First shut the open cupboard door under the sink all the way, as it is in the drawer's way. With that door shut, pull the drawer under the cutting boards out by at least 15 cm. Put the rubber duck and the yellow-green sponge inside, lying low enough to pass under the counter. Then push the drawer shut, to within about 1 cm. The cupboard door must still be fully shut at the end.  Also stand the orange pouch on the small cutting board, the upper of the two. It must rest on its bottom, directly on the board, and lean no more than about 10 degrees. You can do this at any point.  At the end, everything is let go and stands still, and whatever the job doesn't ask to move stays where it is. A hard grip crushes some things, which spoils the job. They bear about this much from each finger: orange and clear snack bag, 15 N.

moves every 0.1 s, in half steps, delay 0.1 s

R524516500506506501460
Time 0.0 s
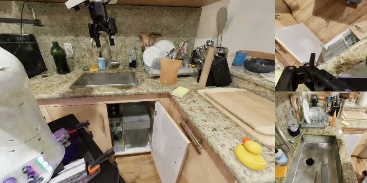C526 R462515392512599492415514551088e395440293

R550532503512512502460
R573548502518518503460
R561542500516516503460
R563544501517518505460
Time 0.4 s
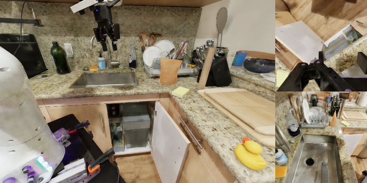C526 R467518392511599495417512554063e396439294

R564544503520518503460
R574548505522520504460
R557538502517516505468
R558540504517516505478
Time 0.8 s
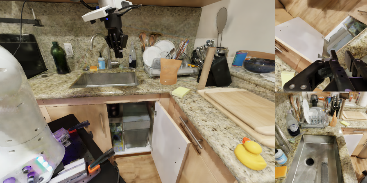C526 R478526392510599503423506563017e399438297

R564542507519516505488
R576548507522518504500
R559540502518514503500
R563542501518514503500
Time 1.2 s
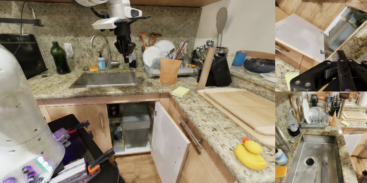C526 R487532393509599511429499570000e403437300

R566544503520514503500
R576548505522518504500
R560538502516512503500
R565542501516512503500
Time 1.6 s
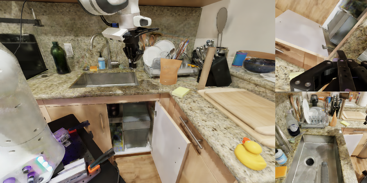C526 R497538393509598519435491576000e408435304

R568546504518514503500
R578552505520516501500
R562542503514512500500
R562546505514512500500
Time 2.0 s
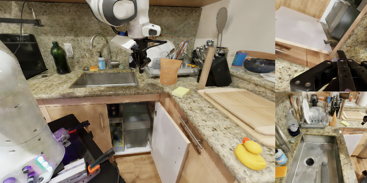C526 R506545393509596526442484580000e415435309

R567548510516512501500
R577552511518514501500
R563540509512510500500
R567546512511510498500
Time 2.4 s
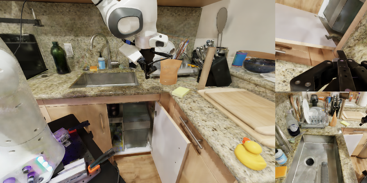C526 R514552393510594533448477582000e422435314

R570550516513510498500
R578558516515512496500
R565548511511508498500
R567554510509508495500
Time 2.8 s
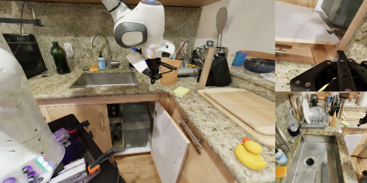C526 R521560394512592538453471584000e429436322

R569558514509508495500
R575566515511510494500
R563552513507508495500
R563560511505506493500
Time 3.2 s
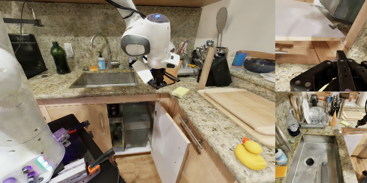C526 R528567394514590542457467584000e436439329

R563566513505506493500
R567574514508508491500
R555558512503506492500
R557564512503504492500
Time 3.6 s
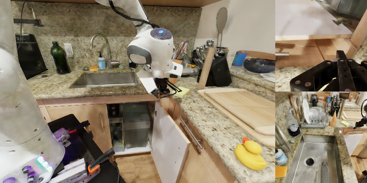C526 R535578396517588544461465585000e445444338

R558568514504504490500
R560572515506506491500
R553562511503504492500
R551556511501504492500
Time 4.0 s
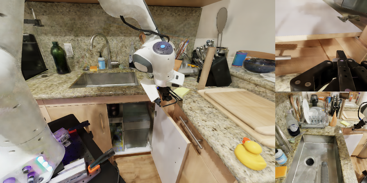C526 R540588397520587546462464585000e452450344

R547546510501504492500
R543540511503504492500
R539534509503504492500
R535528506503502492500
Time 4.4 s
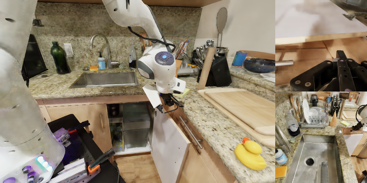C526 R544595398522586546463464586000e458456348

R532522505501502492500
R528518505501502494500
R526516504501502494500
R526514504501502494500
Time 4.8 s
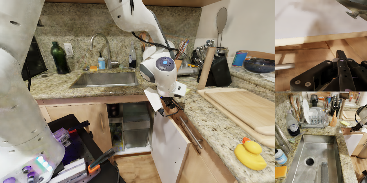C526 R546599398524585546463464586000e461459349

R526514504501502494500
R522510502501502494500
R520506501
R516502501
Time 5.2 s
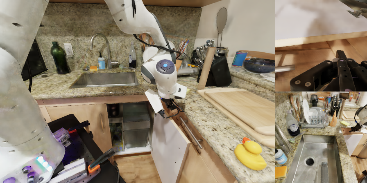C526 R548601399525585547464463586000e462461350

R516498501
R514496500
R514496500
R512498500
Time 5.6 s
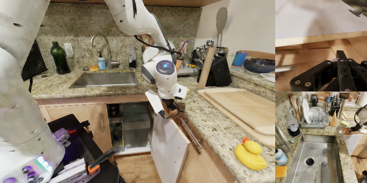C526 R548602399525585547464464586000e463462350

R508500501
hold
hold
hold
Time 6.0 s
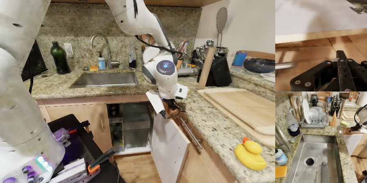C526 R550601399527584547463464586000e464462350

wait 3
R506522511
R514546525
R520568536
R525584543
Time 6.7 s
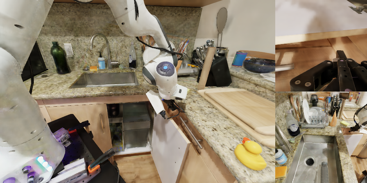C526 R550604401527584547463464586000e465464351

R526578539
R525566533
R513544520
R500528510
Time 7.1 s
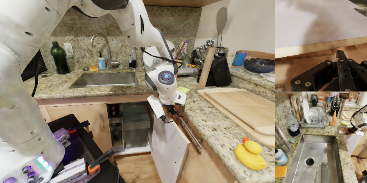C526 R553615405526584547464463586000e470473356

R486512500
R477504494
R464500486498498502500
R451500479
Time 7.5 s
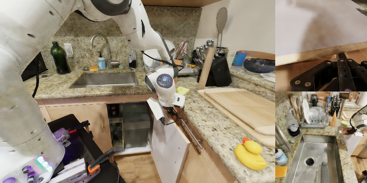C526 R553617406527584547464463586000e471475357

R430500472501498508500
R412500467504498513500
R391500463509498520500
R373502462512496524500
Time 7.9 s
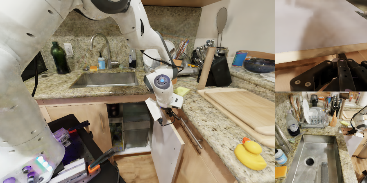C526 R549618405527584548465462586000e470474356

R360504466516496527500
R353504470518498527500
R368500477516498523500
R368496489517498521500
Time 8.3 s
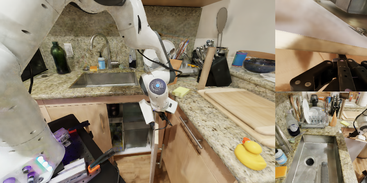C526 R536620401519583552470454584000e469470353

R372492502519498518500
R381486510520498516500
R379488518520498514500
R380490526520498514500
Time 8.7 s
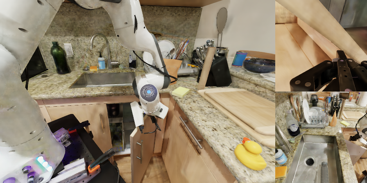C526 R522622401514581558475447581000e468468352

R383490530520498512500
R384492539518498511500
R385494545518498511500
R392494548517498509500
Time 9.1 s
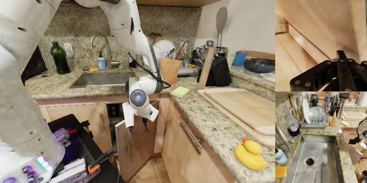C526 R509624406511577563479440577000e467467353

R397496557515496509500
R402500562515496507500
R417500559513496506500
R424504562511496506500
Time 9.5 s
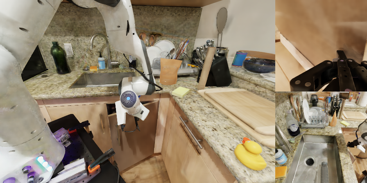C526 R498625412509574567481435574000e465467355

R434506562508498503500
R447506558508498503500
R464504544506498501500
R470504542506498501500
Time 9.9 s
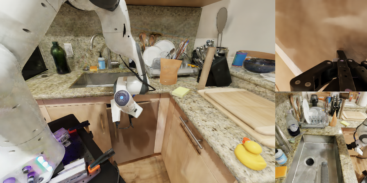C526 R488626421507572569481433572000e462469360

R477504537
R480504533
R480504531
R483504528
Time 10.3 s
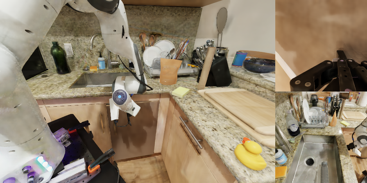C526 R485627426507571570481432571000e461470362

R483504526
R484504524
R484504524
R484504522
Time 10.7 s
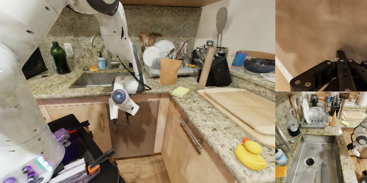C526 R484627429507571571481431570000e460471363

R486502520
R486500520
R488500520
R488500520
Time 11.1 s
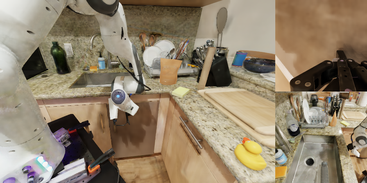C526 R483628429507571570482432571000e460471363

R488500520
R488500520
R488500520
R488498520
R501488496508504501500
R515480470514510502500
R525470448518516501500
R538462421522522502500
R545454402522524502500
R544446396520524499500
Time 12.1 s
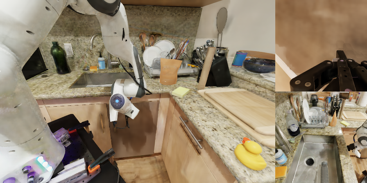C526 R486627426510567573486428568000e462471362

R544440396520524499500
R539438401522524500500
R537436405522522500500
R538440407522522500535
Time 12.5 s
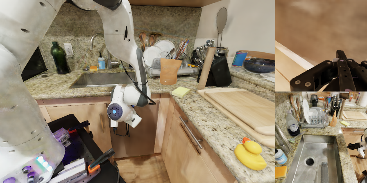C526 R494624413520561577494422563000e466468355

R540442408522522500535
R540444411522520502532
R543446414524520502522
R547446419526522504512
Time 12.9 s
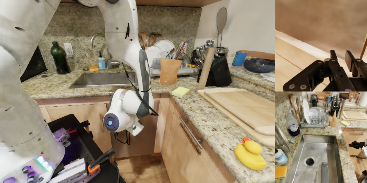C526 R504619399532553579501417556028e470467348

R546448421526522504500
R548450425527522507500
R549454427527522507500
R551458430527522507500
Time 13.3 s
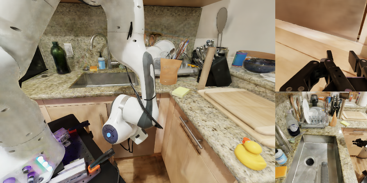C526 R514615388542545579506412547035e473467341

R553464430527522507500
R552468432527522507500
R554472434527520507500
R558476435527520507500
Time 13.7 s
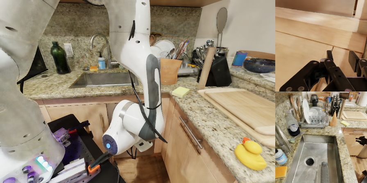C526 R523611379551538577510408539035e476467336

R560476435529520507500
R560478435529520507500
R562478436529520507500
R562478436529520507500
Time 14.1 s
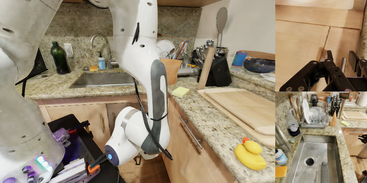C526 R536608369561530573515405526035e480469331

R559480439527520507500
R540484454521514506500
R533484461520512503500
R528484466520512503500
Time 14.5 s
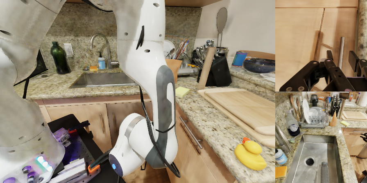C526 R545606361568525569518403517035e482471326

R528484466520512503500
R524486468517512505500
R519488471515510505500
R516488476515508505500
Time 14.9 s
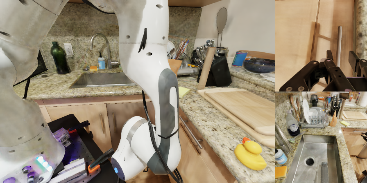C526 R550606357571522567519403512035e483473324

R512486478516506503500
R512486480516506503500
R510488477514506502500
R510488479514506502500
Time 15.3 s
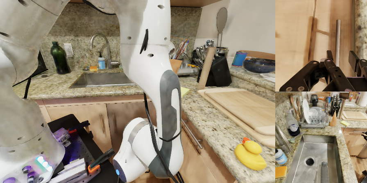C526 R552605355573520565519402509035e484473323

R505490485513504504500
R500490488511504504500
R498490489511502504500
R495490491510502504500
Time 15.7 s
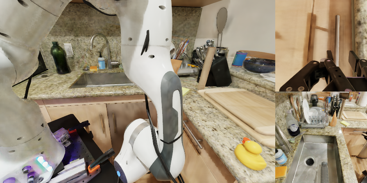C526 R554605354574520564520402507035e484474323

R495490493510502502500
R493490493510502502500
R493492493508502501500
R493494493506500503500
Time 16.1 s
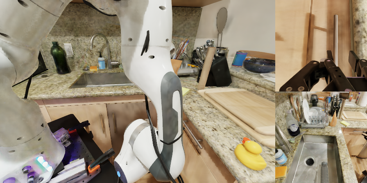C526 R554604354574518564520402505035e484474323

R493494495
R492494499
R494494501
R493496503
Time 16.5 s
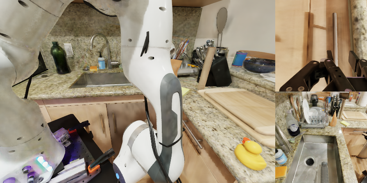C526 R554604352575518564521402502035e485474322

R495496503
R497494504
R500494502
R500494502
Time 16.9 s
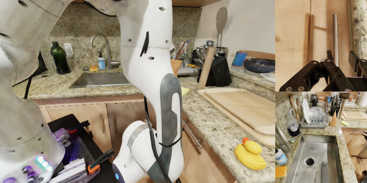C526 R553604353574518564521402502035e485474322

R500494502
R500496500
hold
hold
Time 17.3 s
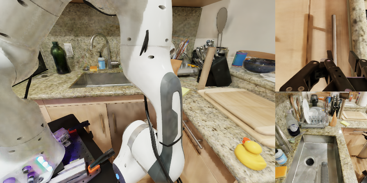C526 R553604353574517565521402502035e484474322

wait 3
R521508518
R541514535
R562520553
R576528564
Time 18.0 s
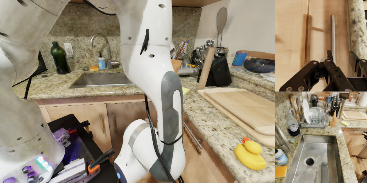C526 R555603354574517565521402502035e484474323

R569534557
R555538544
R544540530
R541536523500506500500
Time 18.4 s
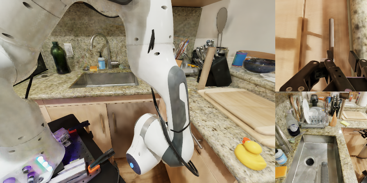C526 R562603362573518566521402503035e484475326

R536530516500506500500e519532495
R528528513500506500500e516528493
R523526508500506500500
R520526501500506500500
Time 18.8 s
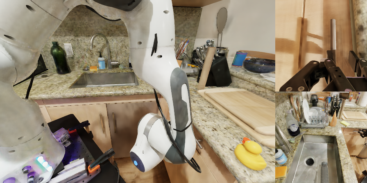C526 R564604364573517567520402503035e485477326

R518526499498506500500
R516526501498506500500
R514522502498506500464
R510518504498504500464
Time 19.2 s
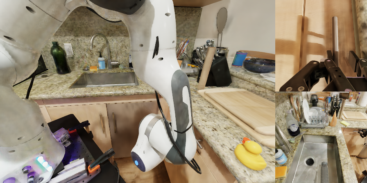C526 R566606364574517565521402502033e486478325

R506510503498502500468e507508485
R502504500498500498479e503502484
R483500495498500500488
R463498492498498500488
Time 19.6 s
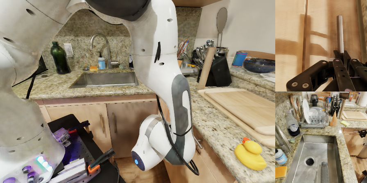C526 R567607365575517564521402502012e487480324

R433498488498498500488
R403498483
R403498483
R387500482496498511490
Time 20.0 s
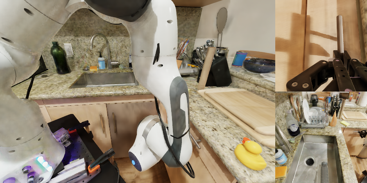C526 R565607365575516564520402501012e487480323

R377500481495498519490
R370500479495498528490e464436486
R360502478494498533490e456428484
R353502479494496537490
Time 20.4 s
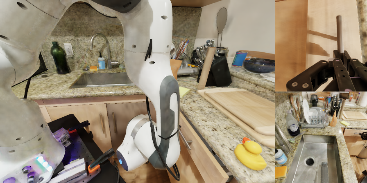C526 R553607363575520563525403502012e485475322

R350502478493496541490
R377502481496496536490
R376502480496496536490
R374502480497496538490
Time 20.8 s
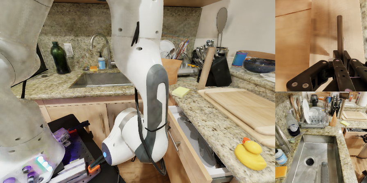C526 R539608361571532562537407505012e480467321

R363502480497496542490
R383500482498496534490
R377500481498496536490
R371502482497498538490
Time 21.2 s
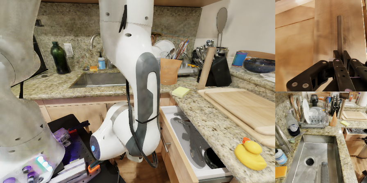C526 R528608360566542562549413506012e475461321

R369502481497498540490
R383500482498498534490
R387500482498498532490
R397500484499498530490
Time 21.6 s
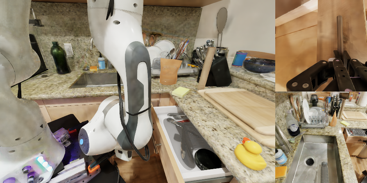C526 R517608358561550561559420507012e470456320

R403500485497498528490
R411500487498498526490
R419500488498498524490
R425500489500498522490
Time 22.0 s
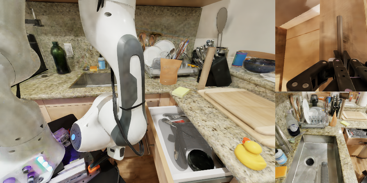C526 R509608357557556561565425508012e467454320

R431500490501498520490
R433500490501498518490
R433500490499498518490
R433500490499498520490
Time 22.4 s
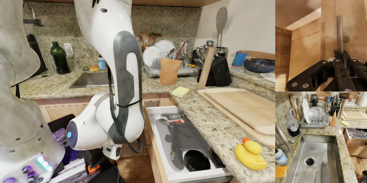C526 R506608357555558561568427508012e466452320

R439500491499498518490
R445500490499498516490
R449500491502496514490
R453500492502496513490
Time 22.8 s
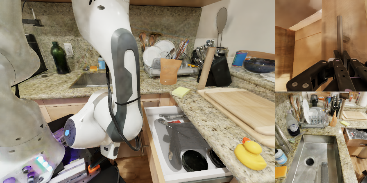C526 R504608357553560560570429509012e464451320

R455500492502498513490
R455500492500498510490
R455500492500498510490
R455500492500498510490
R476500496500498510525
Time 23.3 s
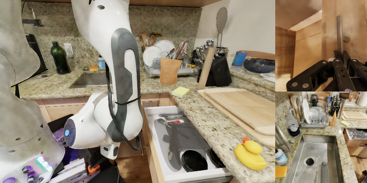C526 R503608356552560560571430509012e464451320

R496500497500498510525
R496498497500498510525
R500494502503498509515
R482472487495500517505
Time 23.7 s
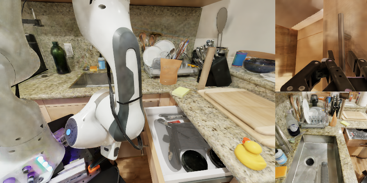C526 R504609356551562559572431510034e463451320

R469452468486504524500
R478418462480508533500
R494386462478512535500
R508366465477514537500
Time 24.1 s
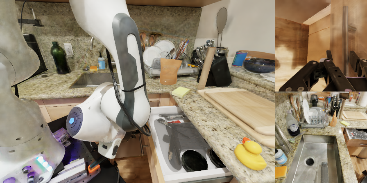C526 R501608350543574552581443514037e457447320

R518360465476516534500
R525364462474518534500
R530370458473520536500e336462476
R545376449471522540540e357474471
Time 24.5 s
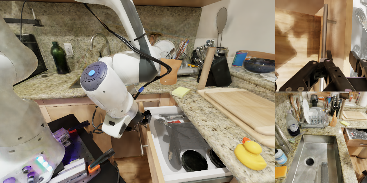C526 R506592345531586540590460516037e437438320

R558378437468524543540e377480475
R569388433468524541540e408486478
R580396425467524539537e438490483
R587404422467526537528e466494484
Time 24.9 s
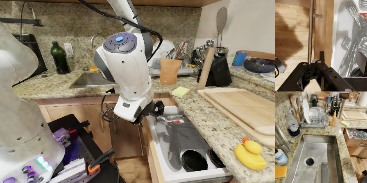C526 R513583342524591534594470515060e428436319

R593418419470524533518
R598434417473524530508
R597452419477522525500e549508484
R564478444486516520500
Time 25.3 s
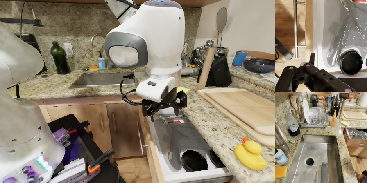C526 R528570334517596521598481511088e427436317

R553498463491510519500
R550506468493508519500
R561502464491508517500
R542502469493508515500
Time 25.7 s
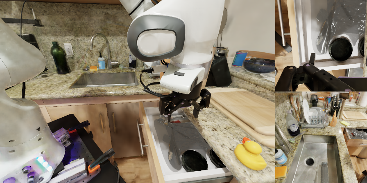C526 R540566328514598515599485507088e434437315

R547500463493508515500
R551498462493508517500
R562494458491508517500
R545498465491506515500
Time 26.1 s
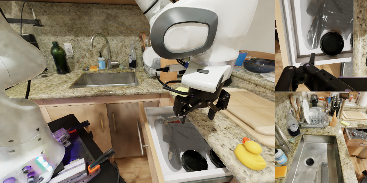C526 R550565324512598513599487505088e442439313

R547500463491506515500
R552500460491506517500
R562494456489508516500
R545496463491508515500
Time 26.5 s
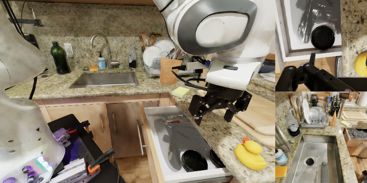C526 R560563320510599510599489504088e449442312

R549498462489508514500
R554498459489508516500
R558494457487508516500
R547496463489506514500
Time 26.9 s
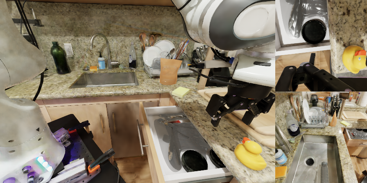C526 R569562317508599508600491502088e456445311

R540498466489506514500
R532500469489506514500
R527500470489506514500
R521500473490506512500
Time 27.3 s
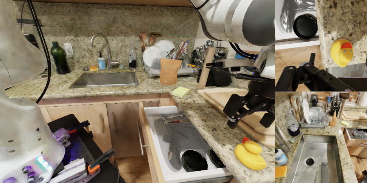C526 R579560313506600506600494501088e464450310

R514500476490506512500
R508500477490506512500
R504500478490506512500
R501498480490506510500
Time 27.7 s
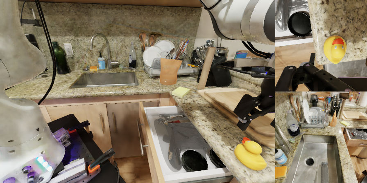C526 R584560311505600505600495500088e468454309

R499498482490506510500
R499500482488504510500
R493500484490504510500
R488502486490504510500
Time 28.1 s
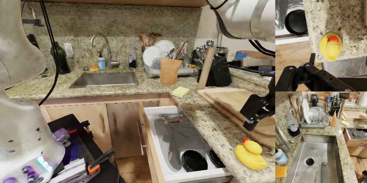C526 R587559310505600504600495499088e470456309

R482502487490504510500
R480502486490504510500
R478502488490504510500
R478500488490504510500
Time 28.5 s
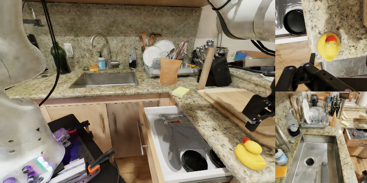C526 R588559309504600504600496499088e471456309

R481500491492504509500
R489500494495502505500
R494500497
hold
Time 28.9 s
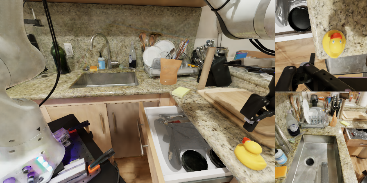C526 R586559308500600500600500498088e471456310

hold
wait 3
R502530500
R504560501502502500500
R506586501
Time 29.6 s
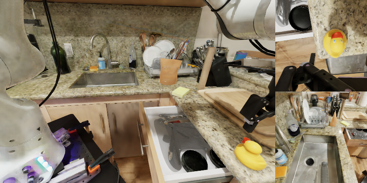C526 R585560308499600500600501498088e471457310

R508574499
R510570500
R508560499
R508552501501502494500
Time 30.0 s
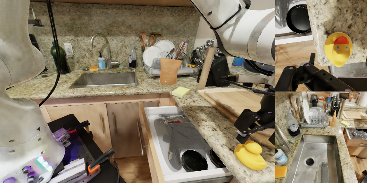C526 R585571308497600500600503497088e475461310

R506546501501502494500
R504540501501500494500
R504534501499500494500
R502530500499500494500
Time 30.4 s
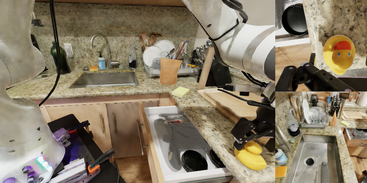C526 R586578308497600500600503497088e478464309

R502526500
R500518500
R500518500
R500518500
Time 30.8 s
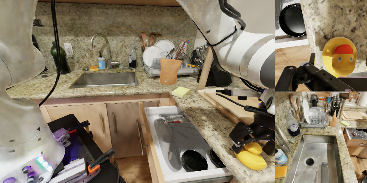C526 R586581308498600500600502497088e479465309

R500520500
R500516500
R500512500
R500508500
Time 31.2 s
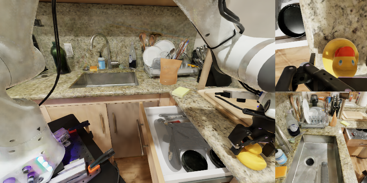C526 R586583308498600500600502497088e479466309

R500504500
R498504500501500496460
R496500499500500498460
R496498499500500498460
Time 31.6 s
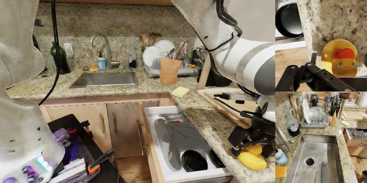C526 R586585308500600500600500497079e479466309

R496494499500500500460
R496494499500500500460
R496494499500500500460
R496494499500500500460
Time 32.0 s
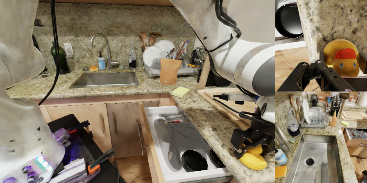C526 R586585308500600500600500497061e479466309

R498494500500500500460
hold
hold
hold
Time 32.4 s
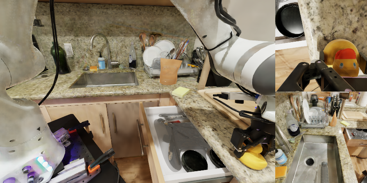C526 R586584308500600500600500497061e479465309

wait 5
R497456504500492500490
R495412507500484500490
R475406528500470502490
R453418551502460502490
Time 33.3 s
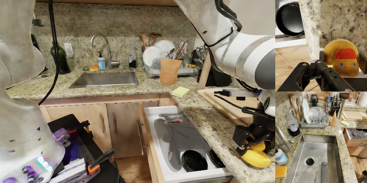C526 R587581308501600500600499498061e478464310

R445448558501462504490
R432482563501460504490
R428502567499460504490
R430510563499460504490
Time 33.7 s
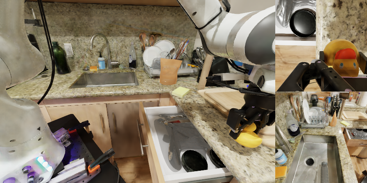C526 R580571316501600500599499516061e471456312

R434512566500460500490
R435510568502458498490
R440506565502460498490
R438504566500458498490
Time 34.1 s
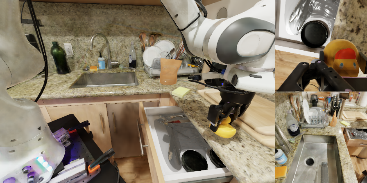C526 R572573326499600500595501532061e467453314

R438504566500456498490
R442504565501458496490
R442504565501458496490
R440504567501458496490
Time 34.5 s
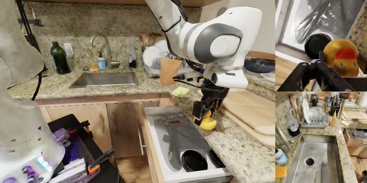C526 R562575337499600500586501551061e462449316

R444504563500460498490
R444502565502460498490
R444502567502458498490
R449502562503460496490
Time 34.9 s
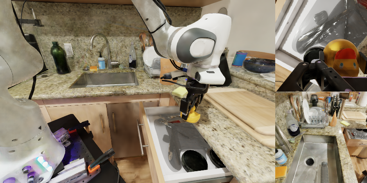C526 R553577346499600500577501564061e458447318

R446504564501458496490
R446504568501458496490
R448504564501460496490
R450514564503460496490
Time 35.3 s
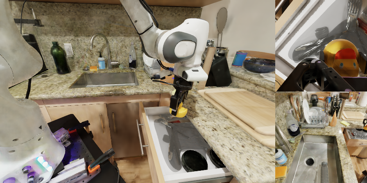C526 R543579358499600500562501579061e455445321

R453524563503458496490
R458528556502460498490
R470548542500464498490
R482568531502468498490
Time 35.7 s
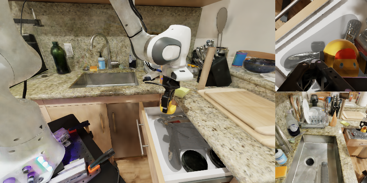C526 R535583366499600499547501588061e454445323

R496574524502474498490e545530520
R503590519504478499490e559540520
R510596514504480499490
R514588511502484498490
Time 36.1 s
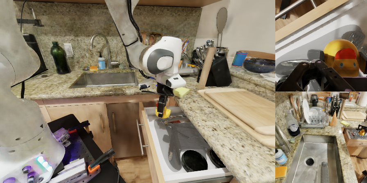C526 R531591369499600499538501593061e457447325

R515582509502488498490
R517570509502492498490
R518560511502494498490
R520542512
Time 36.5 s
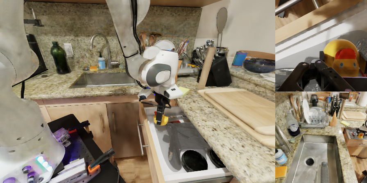C526 R529604368499600499532501595061e464452327

R522536512
R524530512
R524530512
R524530512
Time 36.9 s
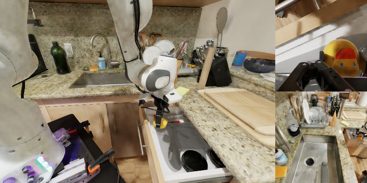C526 R529608368499600500531501595061e467455328

R524532512
R522532512
R522532512
R522526512
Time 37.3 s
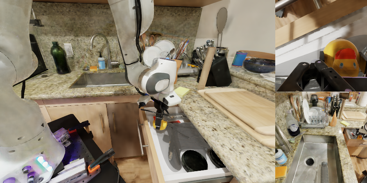C526 R529611368499600500531500595061e468456329

R524520512
R524514512
R524510512
R524510512
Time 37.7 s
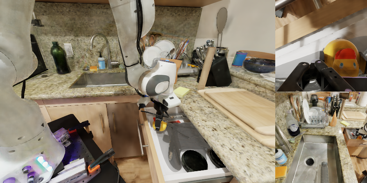C526 R529612368499600500531500595061e469457329

R522510512
R519510509
R513510506
R508506503
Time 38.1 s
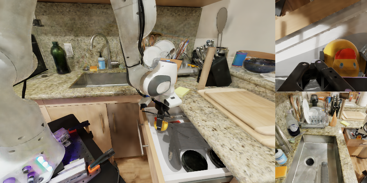C526 R531613369500600500531500595061e471458329

R504502503
hold
R498496500
R496496499
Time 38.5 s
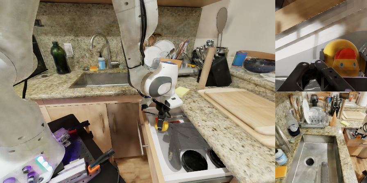C526 R532614370500600500531500595061e472460330

R496496497
R496496497
R496496497
R496496497
R496496497
R496496497
R496496497
R496496497
R496496497
R496496497
R496496497
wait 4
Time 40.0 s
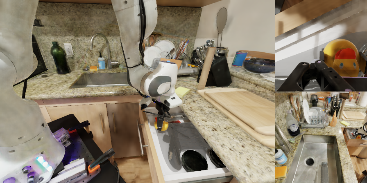C526 R531614370500600500531500595061e471459330

R502506500
R502510500
R502510500
R502510502
R502510502500500500514
R502510502500500500512
R502510502500500500512
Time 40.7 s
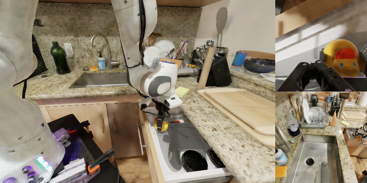C526 R531614369500600500531500595061e471459330

R503510505500500500505
R503482505
R503452505
R504424503
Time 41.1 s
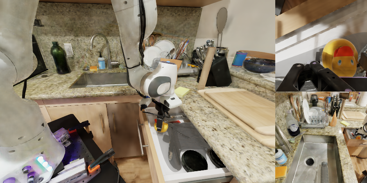C526 R531614369500600500531500595073e471459330

R500400502
R492372497499488504500
R485350493499476506500
R480336488499466506500
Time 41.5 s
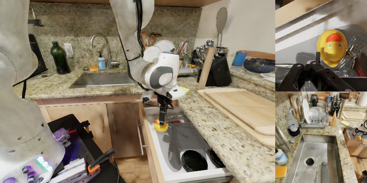C526 R534603371503600500529499596073e465453328

R478332486499462506500
R483336495499456506500
R489344506499452506500
R505370529501448506515
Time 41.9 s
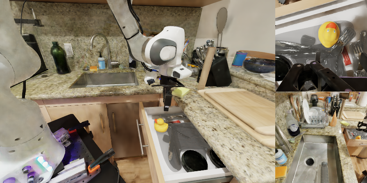C526 R535580371503600500511500599073e453445324

R524392551501446506515
R539428566503448509512
R548456575502452511500
R549478571502458511500
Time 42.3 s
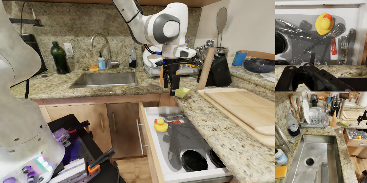C526 R538565376504600499490501599088e446441324

R556492577500460510500
R561498580500460510500
R561498580501460508500
R565496582501460508500
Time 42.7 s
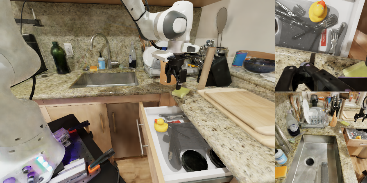C526 R547562387503600500470501595088e455446326

R567496583501458508500
R565494580501460508500
R565494580501460508500e572572543
R565494580501460508500e569576546
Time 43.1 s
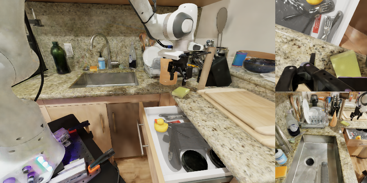C526 R554562397503600500455502589088e463452329

R564492576499460508500
R549494555499470508500
R545496546499474506500
R540496537499476506500
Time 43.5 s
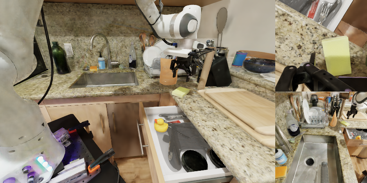C526 R563561408502600500441501580088e471461336

R537494535499478506500
R531492532499480506500
R526492527501482506500
R523494522501484506500
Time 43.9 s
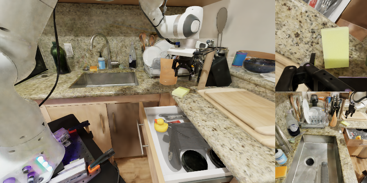C526 R567561413502600500434502575088e475467339

R519494518499484506500
R518494515499484506500
R515492517499486506500
R514492515499486506500
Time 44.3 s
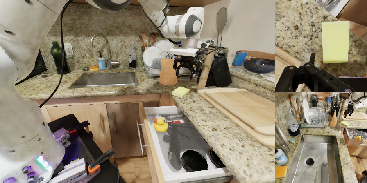C526 R570561416502600500431501572088e477471341

R508494510501488506500
R505494505501490506500
R502494500499492506500
R500492498499494506500
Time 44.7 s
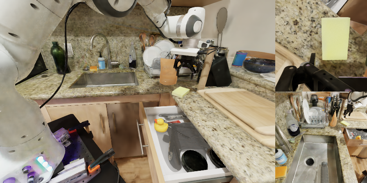C526 R571561418502600500429501571088e478473342

R500492500499494506500
R500494500501494504500
R500496502
hold
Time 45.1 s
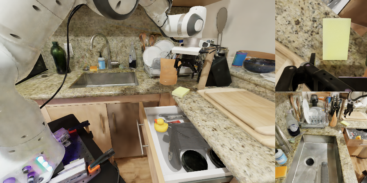C526 R572560417501600499427501569088e479474343

R495500503
R495500503
R495500505
R495498503
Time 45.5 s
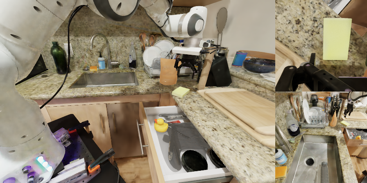C526 R572560417500600499427501568088e479475343

R495498503
hold
hold
hold
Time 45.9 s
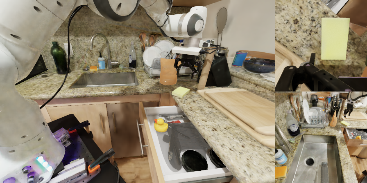C526 R571560418500600500427500568088e479475343

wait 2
R497530495
R493560495
R491586494
R494576497
R498572498
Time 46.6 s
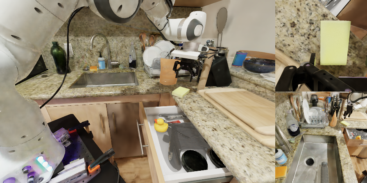C526 R570567417498600500427498568088e480476343

R503562496
R505556497499500494500
R507552497497500491500
R509546495497500491500
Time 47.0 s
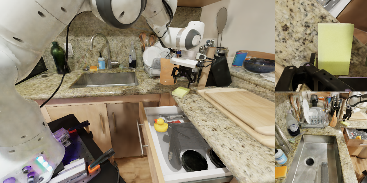C526 R569576417496600501427496568088e481479343

R511540494497500491500
R511534494495500491500
R511530494495500491500
R511522494495500491500
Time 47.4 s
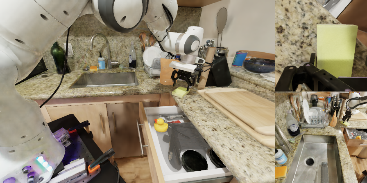C526 R568581418496600502427496568088e482481343

R513522494496500489500
R513524494496500489500
R513524494496500489500
R511522494495500491500
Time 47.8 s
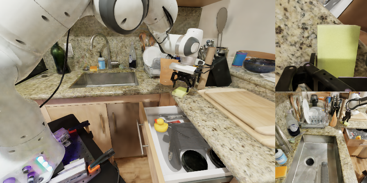C526 R569583417496600502427496568088e483481343

R511518494495500491500
R511512496495500491500
R513510496496500489500
R513510496496500489460
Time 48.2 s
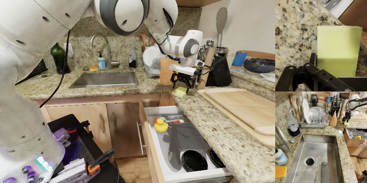C526 R568584417495600502427496568088e483482343

R513510496495500491460
R507508495497500493460
R502506498497502495460
R500502498499502496460
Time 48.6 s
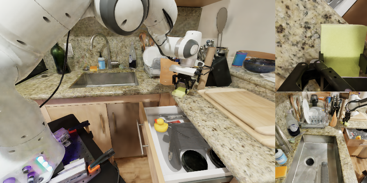C526 R570585417499600501426499567061e483482343

R500500498498502498460
R498498498500502500460
R499498496500500500460
R497498495
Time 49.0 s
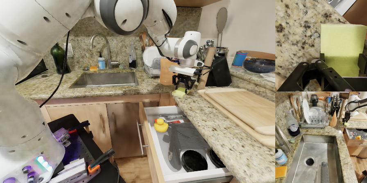C526 R570585417500600500426500568060e483482344

R497500495
R497498495
R497500495
R497500495
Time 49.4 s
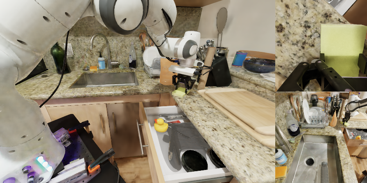C526 R570585417500600500426500568060e482482344

R498500498
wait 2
R486458485500504502490
R473418471500508502490
R460408450500514502490
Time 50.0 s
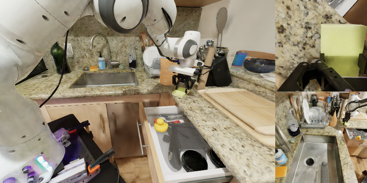C526 R570584416501600500427501568060e482480343

R444408436502518502490
R433422431501520504490
R427448427503522505490
R429470427504524503490
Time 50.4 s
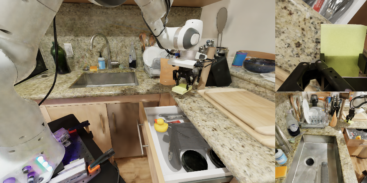C526 R567574408501600498432502573060e477469338

R429482427506524501490
R447488454506518501490
R449488453506518499490
R452486451506518499490
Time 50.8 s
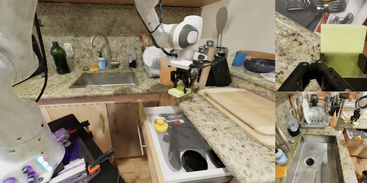C526 R558572394499600497441502581060e469458331

R451486443506522499490
R453488433506524499490
R458488428504524499490
R460490426505524497490
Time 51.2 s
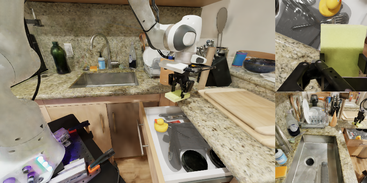C526 R552573382499600498450501587060e463452326

R466494427505524497490
R472498428505524497490
R476500429505524497490
R482502430505522497490
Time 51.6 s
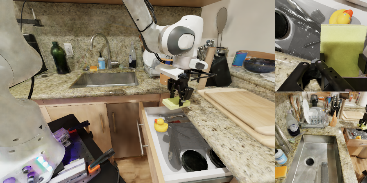C526 R546575367498600497461502592060e457447322

R488504431507522497490
R492506432507522497490
R497518437505522495490
R500530443505522495490
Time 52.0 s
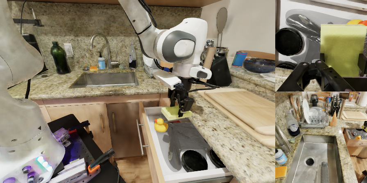C526 R543578355498600498471501596060e454445319

R502534456505520497490
R508550477505516497490
R519564495505512497490
R525568510505508497490
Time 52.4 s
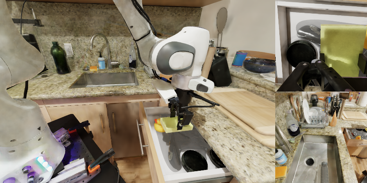C526 R540586342499600498483501598060e455445317

R531582518503506496490e571546512
R537588523503504496490e576552517
R538578525
R542570528
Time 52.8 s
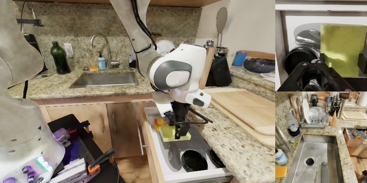C526 R539597341499600500487500599060e461449317

R548560527
R552552527
R548538527
R546534526
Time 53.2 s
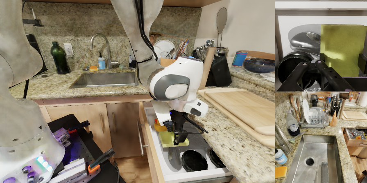C526 R540605341499600500488500599060e467453318

R544530526
R545528524
R545526524
R543526524
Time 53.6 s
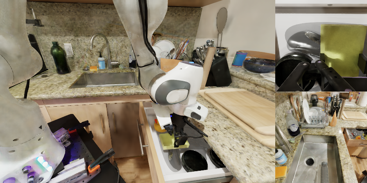C526 R541609341499600500488500599060e470456319

R542526526
R542528526
R540522525
R538516525
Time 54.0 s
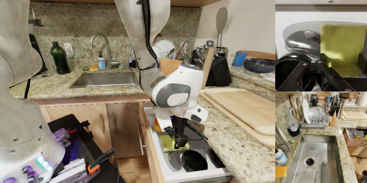C526 R542611341499600500488500599060e472458319

R539512523
R537508523
R537508523
R537508523
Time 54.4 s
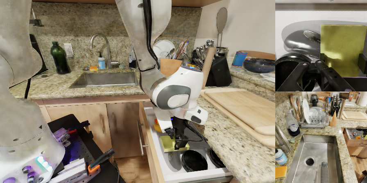C526 R542612342499600500488500599060e473459319

R533506522
R526506515
R515502507
R506500501
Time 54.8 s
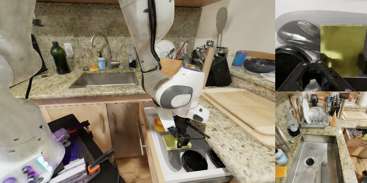C526 R546613345500600500487500599060e475461320

hold
R496496497
R494496497
R494496497
R494496497
R494496497
R494496497
R494496497
R494496497
R494496497
R494496497
R496496497
R496496499
R496496499
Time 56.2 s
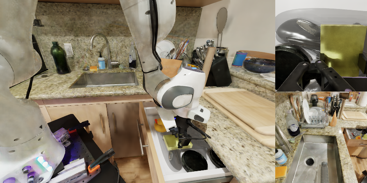C526 R547614345500600500487500599060e475461320

R498496500
hold
hold
R500504500
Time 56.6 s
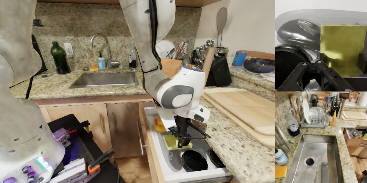C526 R546613344500600500487500599060e475461320

R500508500
R500508502
R502508502
R504508503500502500524
R504508503500502500524
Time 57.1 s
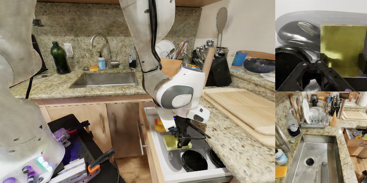C526 R546613344500600500487500599060e475461320

R504508503500502500524
R504508503500500500517
R504480503500500500507
R504450503
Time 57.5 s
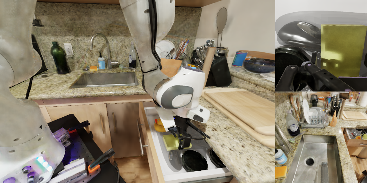C526 R546613344500600500488500599084e474460320

R504410503
R502378502
R481358505500500500460
R454352506500500502460
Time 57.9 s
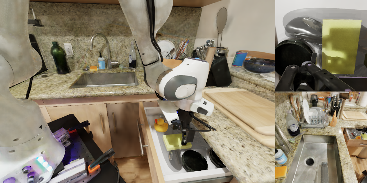C526 R548603344500600498488502599082e469456320

R421392511497500504460
R399432511495500503460
R386466513495500503460
R411486511495502503460
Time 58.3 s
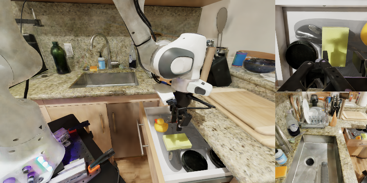C526 R540588344499600495488505599044e456446319

R413492511495502503461
R415494510494500501471
R407494510492500501482
R427492510494500499492
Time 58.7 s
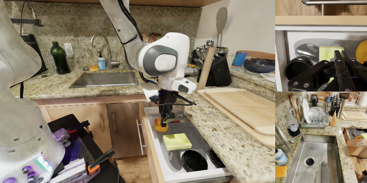C526 R526588345496600492488508599004e449442320

R425490511492500499500
R421488511492500499500
R411490511490500498500
R429490510494500499500
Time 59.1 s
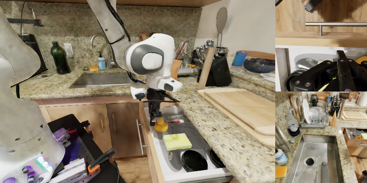C526 R516589346495599488488512599000e444440321

R427492510492498499500
R424496507492498499500
R411500509490500500500
R432498508494500499500
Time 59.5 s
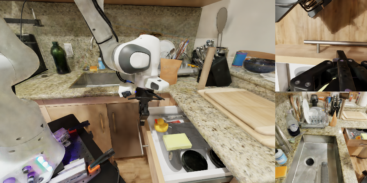C526 R505589346494598483488516598000e438438322

R446520509494500499500
R461542505
R464566508496500497500
R481588517
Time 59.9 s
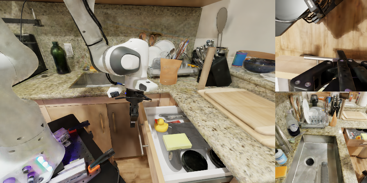C526 R494593345493597477488522597000e436438323

R494604523
R508606524506500499500
R530586526507498497500
R552564527507498493500
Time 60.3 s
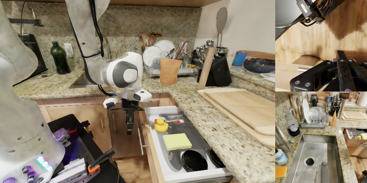C526 R491603345495597475488524596000e445441324

R564540531506498491500
R566524530504498489500
R564516529504496489500
R560512529504496487500
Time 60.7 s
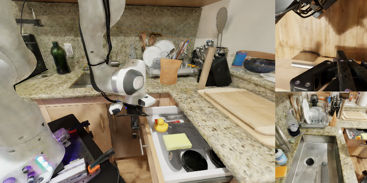C526 R497609346500597476488524596000e454446326

R574512529503494480500
R596512531503492472500
R618510535504492468500
R630510537505492468500e536536549
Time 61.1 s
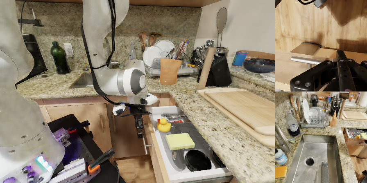C526 R504610347509596474488527596000e456447329

R636508538505492468500e538538549
R610508533504492476500
R608508533502492478500
R610506533502492478500
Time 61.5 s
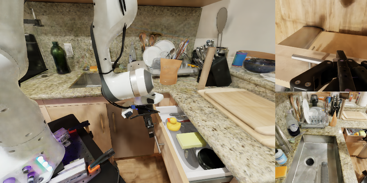C526 R517610348522594475489528595000e458450333

R620506535502490474500
R600506534503492480500
R604506534505492483500
R610504533505492483500
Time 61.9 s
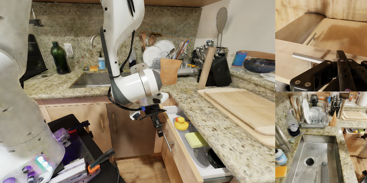C526 R529610350533591474489531594000e462453337

R614504534505492483500
R624504536503492484500
R624504536502492488500
R618504535504492490500
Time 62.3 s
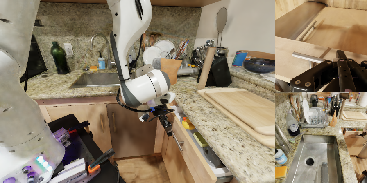C526 R542610351540588475490532594000e466458339

R594504533503492494500
R582504530502492498500
R570504528504494501500
R564504527504494501500
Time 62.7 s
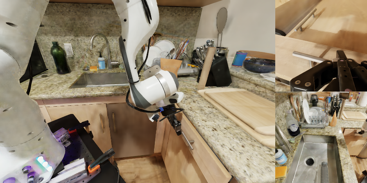C526 R553610353543586475491532594000e469461340

R558504526504494501500
R552504525504494503500
R548504525504494503500
R545504524504494503500
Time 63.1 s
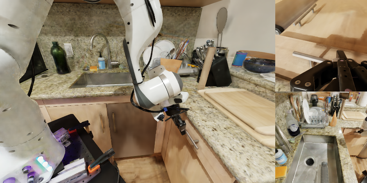C526 R558610353543586475491532594000e471463340

R545504524504494503500
R543504524502494500500
R539504523502494500500
R533504522502494500500
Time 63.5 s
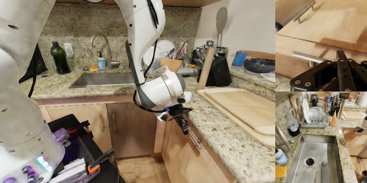C526 R561610354543587475491532594000e472465340

R527504521502494502500
R523504520502494502500
R523504520502494502500
R523504520
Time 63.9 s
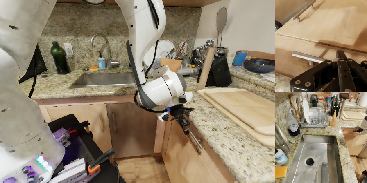C526 R562610354544587475491532594000e473465340

R521504520
R521502520
R521502518
R521500518
R482474523504498499500
R442448529507498497500
R413416544509500495539
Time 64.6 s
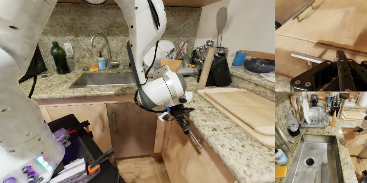C526 R562610355543587476490531594000e472464340

R388390552511502496539
R394374563511504496536
R409366569509506495526
R430366577509508495516
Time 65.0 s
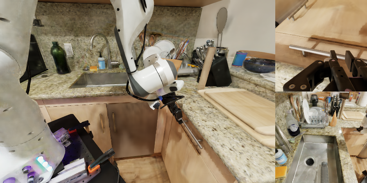C526 R553597364546586481492526596028e462455338

R445370582509506497507
R455374584506506499500
R461378583506504499500
R465382585506504499500
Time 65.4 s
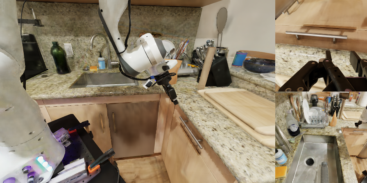C526 R549579377549586483497521598040e451446335

R470382588506504499500
R476382591506504499500
R480382594506502499500
R481386598506502499500
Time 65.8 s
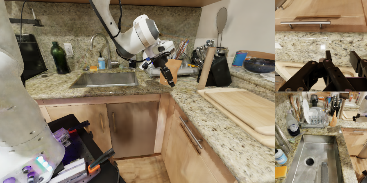C526 R546558392551585486502515599040e441441332

R483388600506502499500
R485394607506504499500
R486400613506504499500
R491410622508504499500
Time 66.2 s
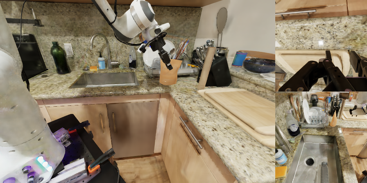C526 R544539407554584488505511599040e437440333

R496420631508504499500
R502446628508504501500
R507472623506504501500
R510490617506506503500
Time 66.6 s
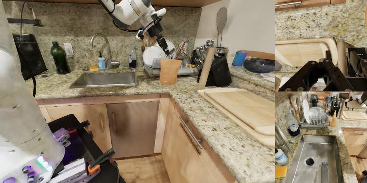C526 R543524423556582491506506600040e437441336

R509506591504504503500
R510514593504504503500
R512518597504504503500
R512518604504504503500
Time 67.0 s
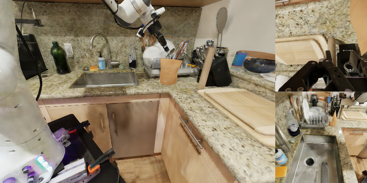C526 R545522436557582493508504600040e441445343

R509520591504504503500
R510520583
R509520575504504503500
R508518568
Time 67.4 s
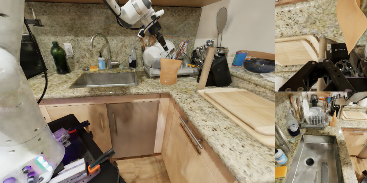C526 R546523447557582493509502600040e445450350

R506518562
R501518555
R500518547
R499518542502502502500
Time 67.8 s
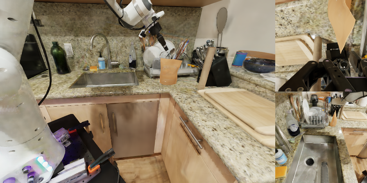C526 R548523453557582494510501600040e448455355

R497516538
R495516538
R496516536
R495516532
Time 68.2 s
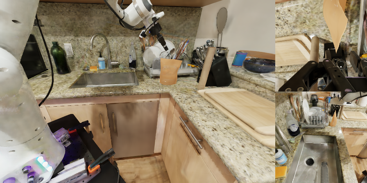C526 R548523456558582494510500599040e449457358

R494518525
R492518521
R493516517
R491516515
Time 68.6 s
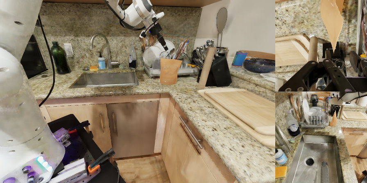C526 R549523458558582494510500599040e450458359

R491516515
R492514513
R494510511
R497506506
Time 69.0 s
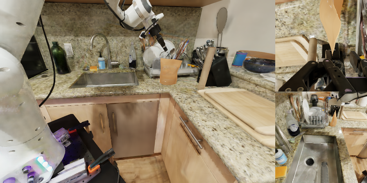C526 R548525460557582494510500599040e450460360

hold
hold
hold
hold
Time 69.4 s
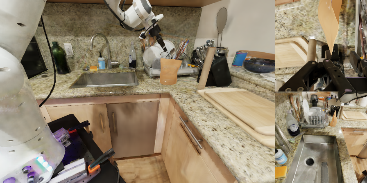C526 R548525460557582494511500599040e450460361

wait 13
R511526494
R526552490500502498500
R532558491
R541566497
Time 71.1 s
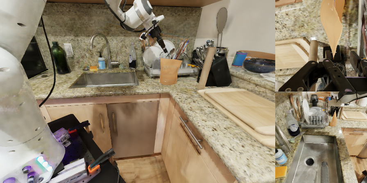C526 R548527459556583493511501599040e451460361

R546564504
R543558508503500494500
R541550511503500494500
R538540513503498494500
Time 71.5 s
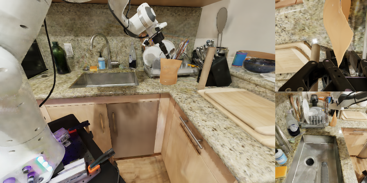C526 R553537456555583491512502599040e454463362

R536530516505498493500
R536522516505498493500
R531518518503498492500
R531516518503498492500
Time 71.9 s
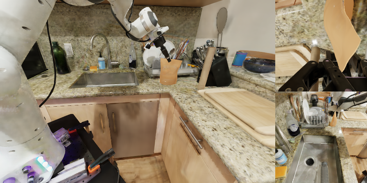C526 R556542456554584492512502599040e456465362

R531516520503498492500
R531516520504498490500
R533516520504498490500
R529512519504498490500
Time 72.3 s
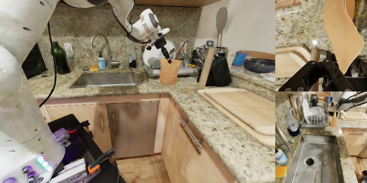C526 R557545455554584492512502599040e457466363

R525506519503498492500
R523502518503500492500
R523500518503500492500
R521502518501498492500
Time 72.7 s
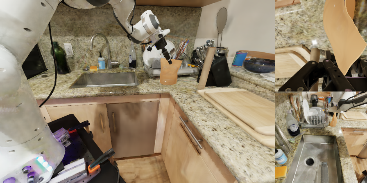C526 R558545455554584492512501599040e457467363

R519502518501498492500
R518504515501500492500
R512504512
R507502509
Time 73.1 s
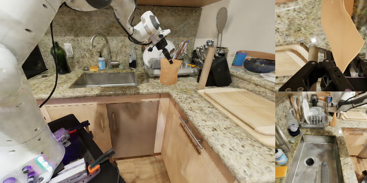C526 R560546457556582493512501599040e458469364

R501498506
R500496502
R498496500
R498498498
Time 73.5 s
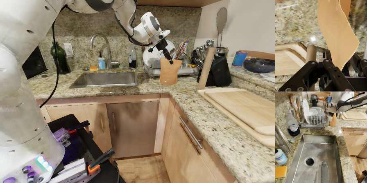C526 R561546458557582493512500599040e458470365

R497498495
R497500495
R497500495
R497500495
R497500495
R497500495
R497500495
R497500495
R497500495
R497500495
R497500495
R497500495
R496498497
R498498498
R498496498
R498496498
R498498498
hold
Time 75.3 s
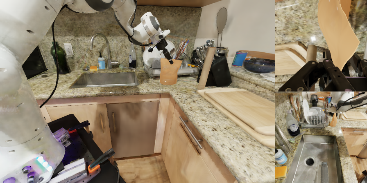C526 R561546458557582493512500599040e458470365

hold
hold
R500500500500500502479
R500500500500500500479
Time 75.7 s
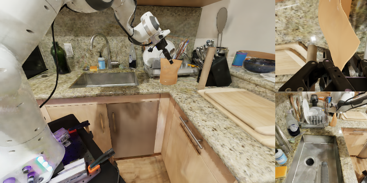C526 R561546458557582493512500599040e458469364

R500500500500500500484
R500500500500500500494
hold
hold
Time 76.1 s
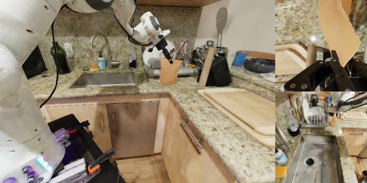C526 R561546458557582493512500599020e458469364

R500480500
R500462500
R500428500
R500400502
R497418506
R494448509501496504500
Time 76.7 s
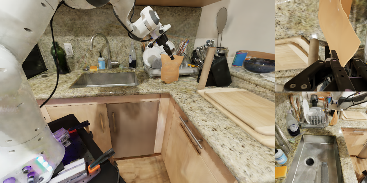C526 R561538457559581492514500599020e457467363

R494482511501494506500
R496502511499494506500
R498508512499496506500
R498508512499496506500
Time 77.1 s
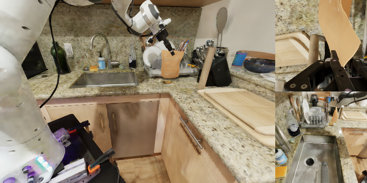C526 R561531456559580492514499599020e456465362

R500506512499496506500
R504504511
R507502509
R507502505
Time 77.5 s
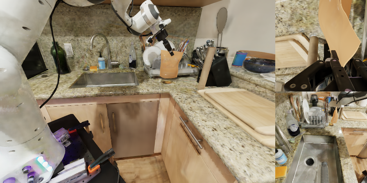C526 R560532457557582493512501599020e456466362

R506502503
hold
hold
hold
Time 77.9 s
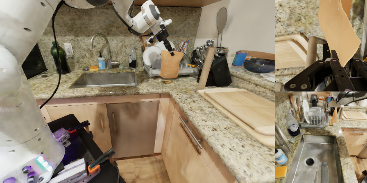C526 R561532458557582493512500599020e457467363

hold
hold
R504498468
R509498439
R511496411500498500500
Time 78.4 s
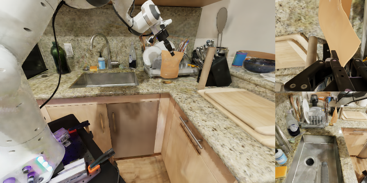C526 R561532457557582493512500599020e457466362

R506494420
R499492413502494498500
R494492408502494498500
R491494397502492498500
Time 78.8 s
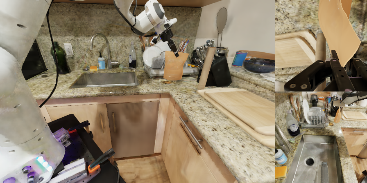C526 R566532447556582492512501599020e457462357

R489494413502494498500
R490494407502494498500
R490494403500494498500
R492496395502494498500
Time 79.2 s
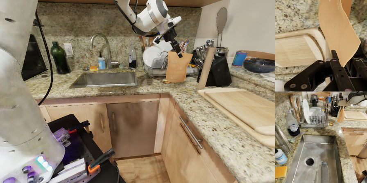C526 R567531435556583493511501599020e455455350

R491496411503494496500
R495494410503494496500
R498494406502494498500
R504494397502494498500
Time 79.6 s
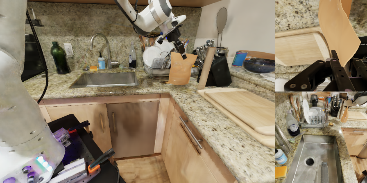C526 R569531424556582494509501600020e453451344

R501496415
R506496416
R512496417504494499500
R519496412504494499500
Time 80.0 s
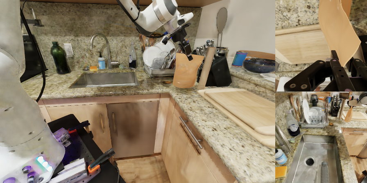C526 R573530412557582494508502600020e451448338

R515496427504494499500
R523496429
R530496432502496498500
R541496428502494498500
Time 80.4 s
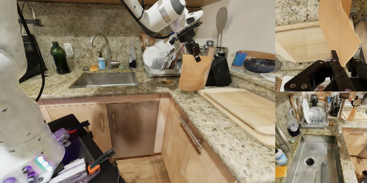C526 R578530402556582495507501600020e451447335

R532496443505496497500
R543498449505496497500
R553500452505496497500
R567502453504494499500
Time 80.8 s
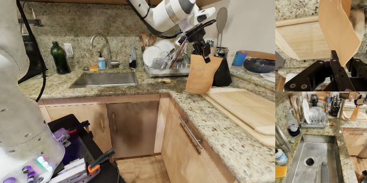C526 R585529392557582495506501600020e453447333

R561502464503496496500
R572502470503496496500
R580502473503496496500
R592500473505494497500
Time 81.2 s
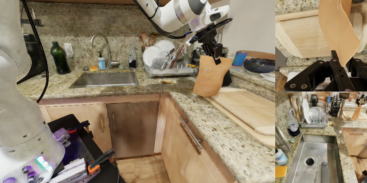C526 R594529385556583496505502600020e457449331

R577500479503496496500
R583500478503496496500
R585502478
R594500476
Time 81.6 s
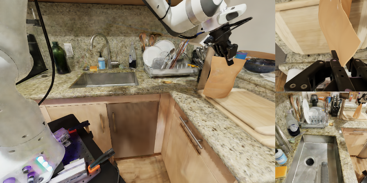C526 R603529381556583497504501600020e463453331

R576500481
R581502479
R583500478500498498500
R592500473
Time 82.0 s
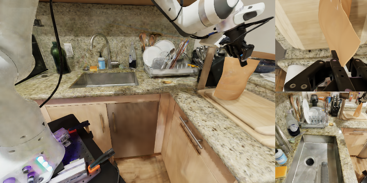C526 R614529377557582498503500600020e470458331

R577500479
R574508480502498500500
R568512485
R565514487
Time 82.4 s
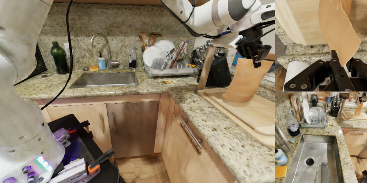C526 R625529372557582499502500600020e478467331

R559514488500498498500
R546510494
R531514499
R520516503
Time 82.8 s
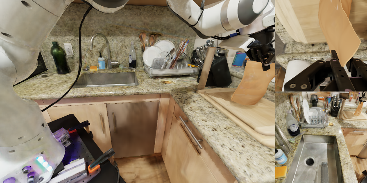C526 R632531369557582499501500600020e483474330

R511518504
R508518503
R506518503
R506518503
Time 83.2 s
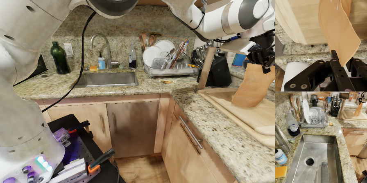C526 R634534369556583499501500600020e485477331

R506516503
R508510503
R508504503
R508500503
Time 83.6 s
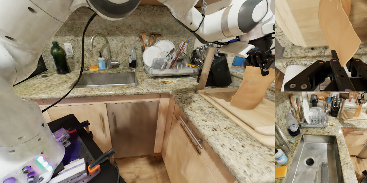C526 R634537369556583499501500600020e485478331

R508496503
R508496503
R508496503
R508498503
R506500501
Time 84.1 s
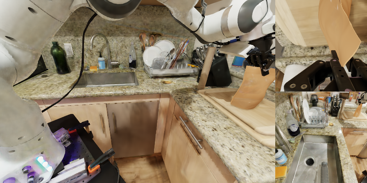C526 R634536370556583499501500600020e485478331

hold
hold
hold
R501500496
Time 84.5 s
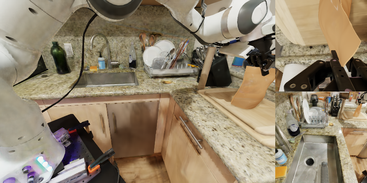C526 R635537370557582500500499600020e485478331

R501498496
R501498496
R501498496
hold
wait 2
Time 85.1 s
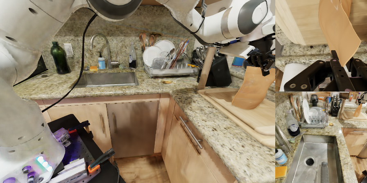C526 R635537370557582500500500600020e485479331

hold
R498502500
hold
R498504500500500500524
R498504502500500500524
R498504502500500500521
R498504502502500500511
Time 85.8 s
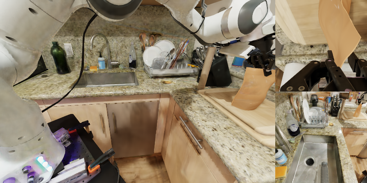C526 R635536370558582500500500600038e485478331

R484486501
R471468501
R456450498
R441434498
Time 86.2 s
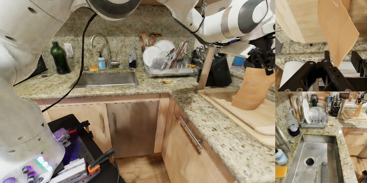C526 R635534370559581500500500600044e485477331

R429420498
R421412498
R415406497499500506500
R411404497499500508500
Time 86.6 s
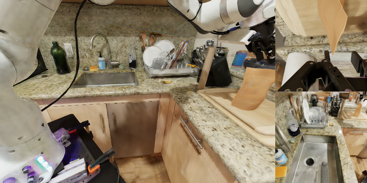C526 R631524370560580501500499600044e480470330

R424436495498502510500
R438468495498502510500
R454498496500502510500
R466514498500500510500
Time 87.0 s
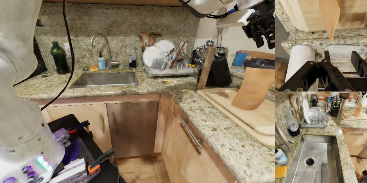C526 R625510370561579500500500600044e473461328

R472516499500500510500
R474510499501500508500
R476504498501500506500
R482498499
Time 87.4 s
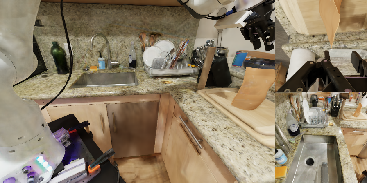C526 R622512370559581500500500600044e472460328

R488496498
R494498499
hold
R502504502
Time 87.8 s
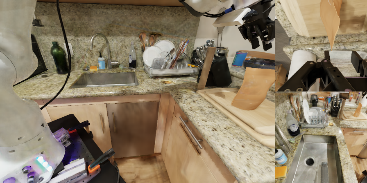C526 R620511370558582499501500600044e471458328

R504504503
R504502503
R506500503
R506498503
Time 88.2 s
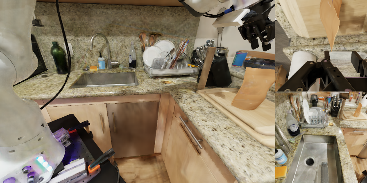C526 R620511370557582500501500600044e471458327

R506498503
R506498501
R506498501
R506498501
R506498501
R506498501
R506498501
R506500501
R506500501
R504502501
R504502501
R504502501
R504502503
R504500501
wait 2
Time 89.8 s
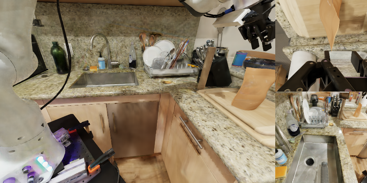C526 R620512370557582500501500600044e471459328

hold
hold
hold
hold
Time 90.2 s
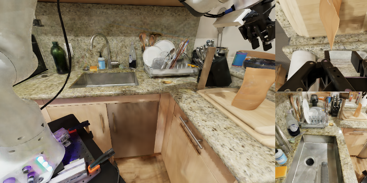C526 R620511370558582500500500600044e471459328

hold
hold
hold
hold
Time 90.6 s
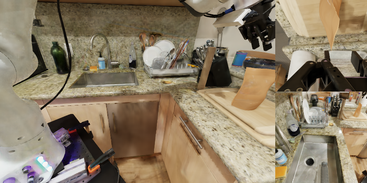C526 R620511370558582500500500600044e471459328

done
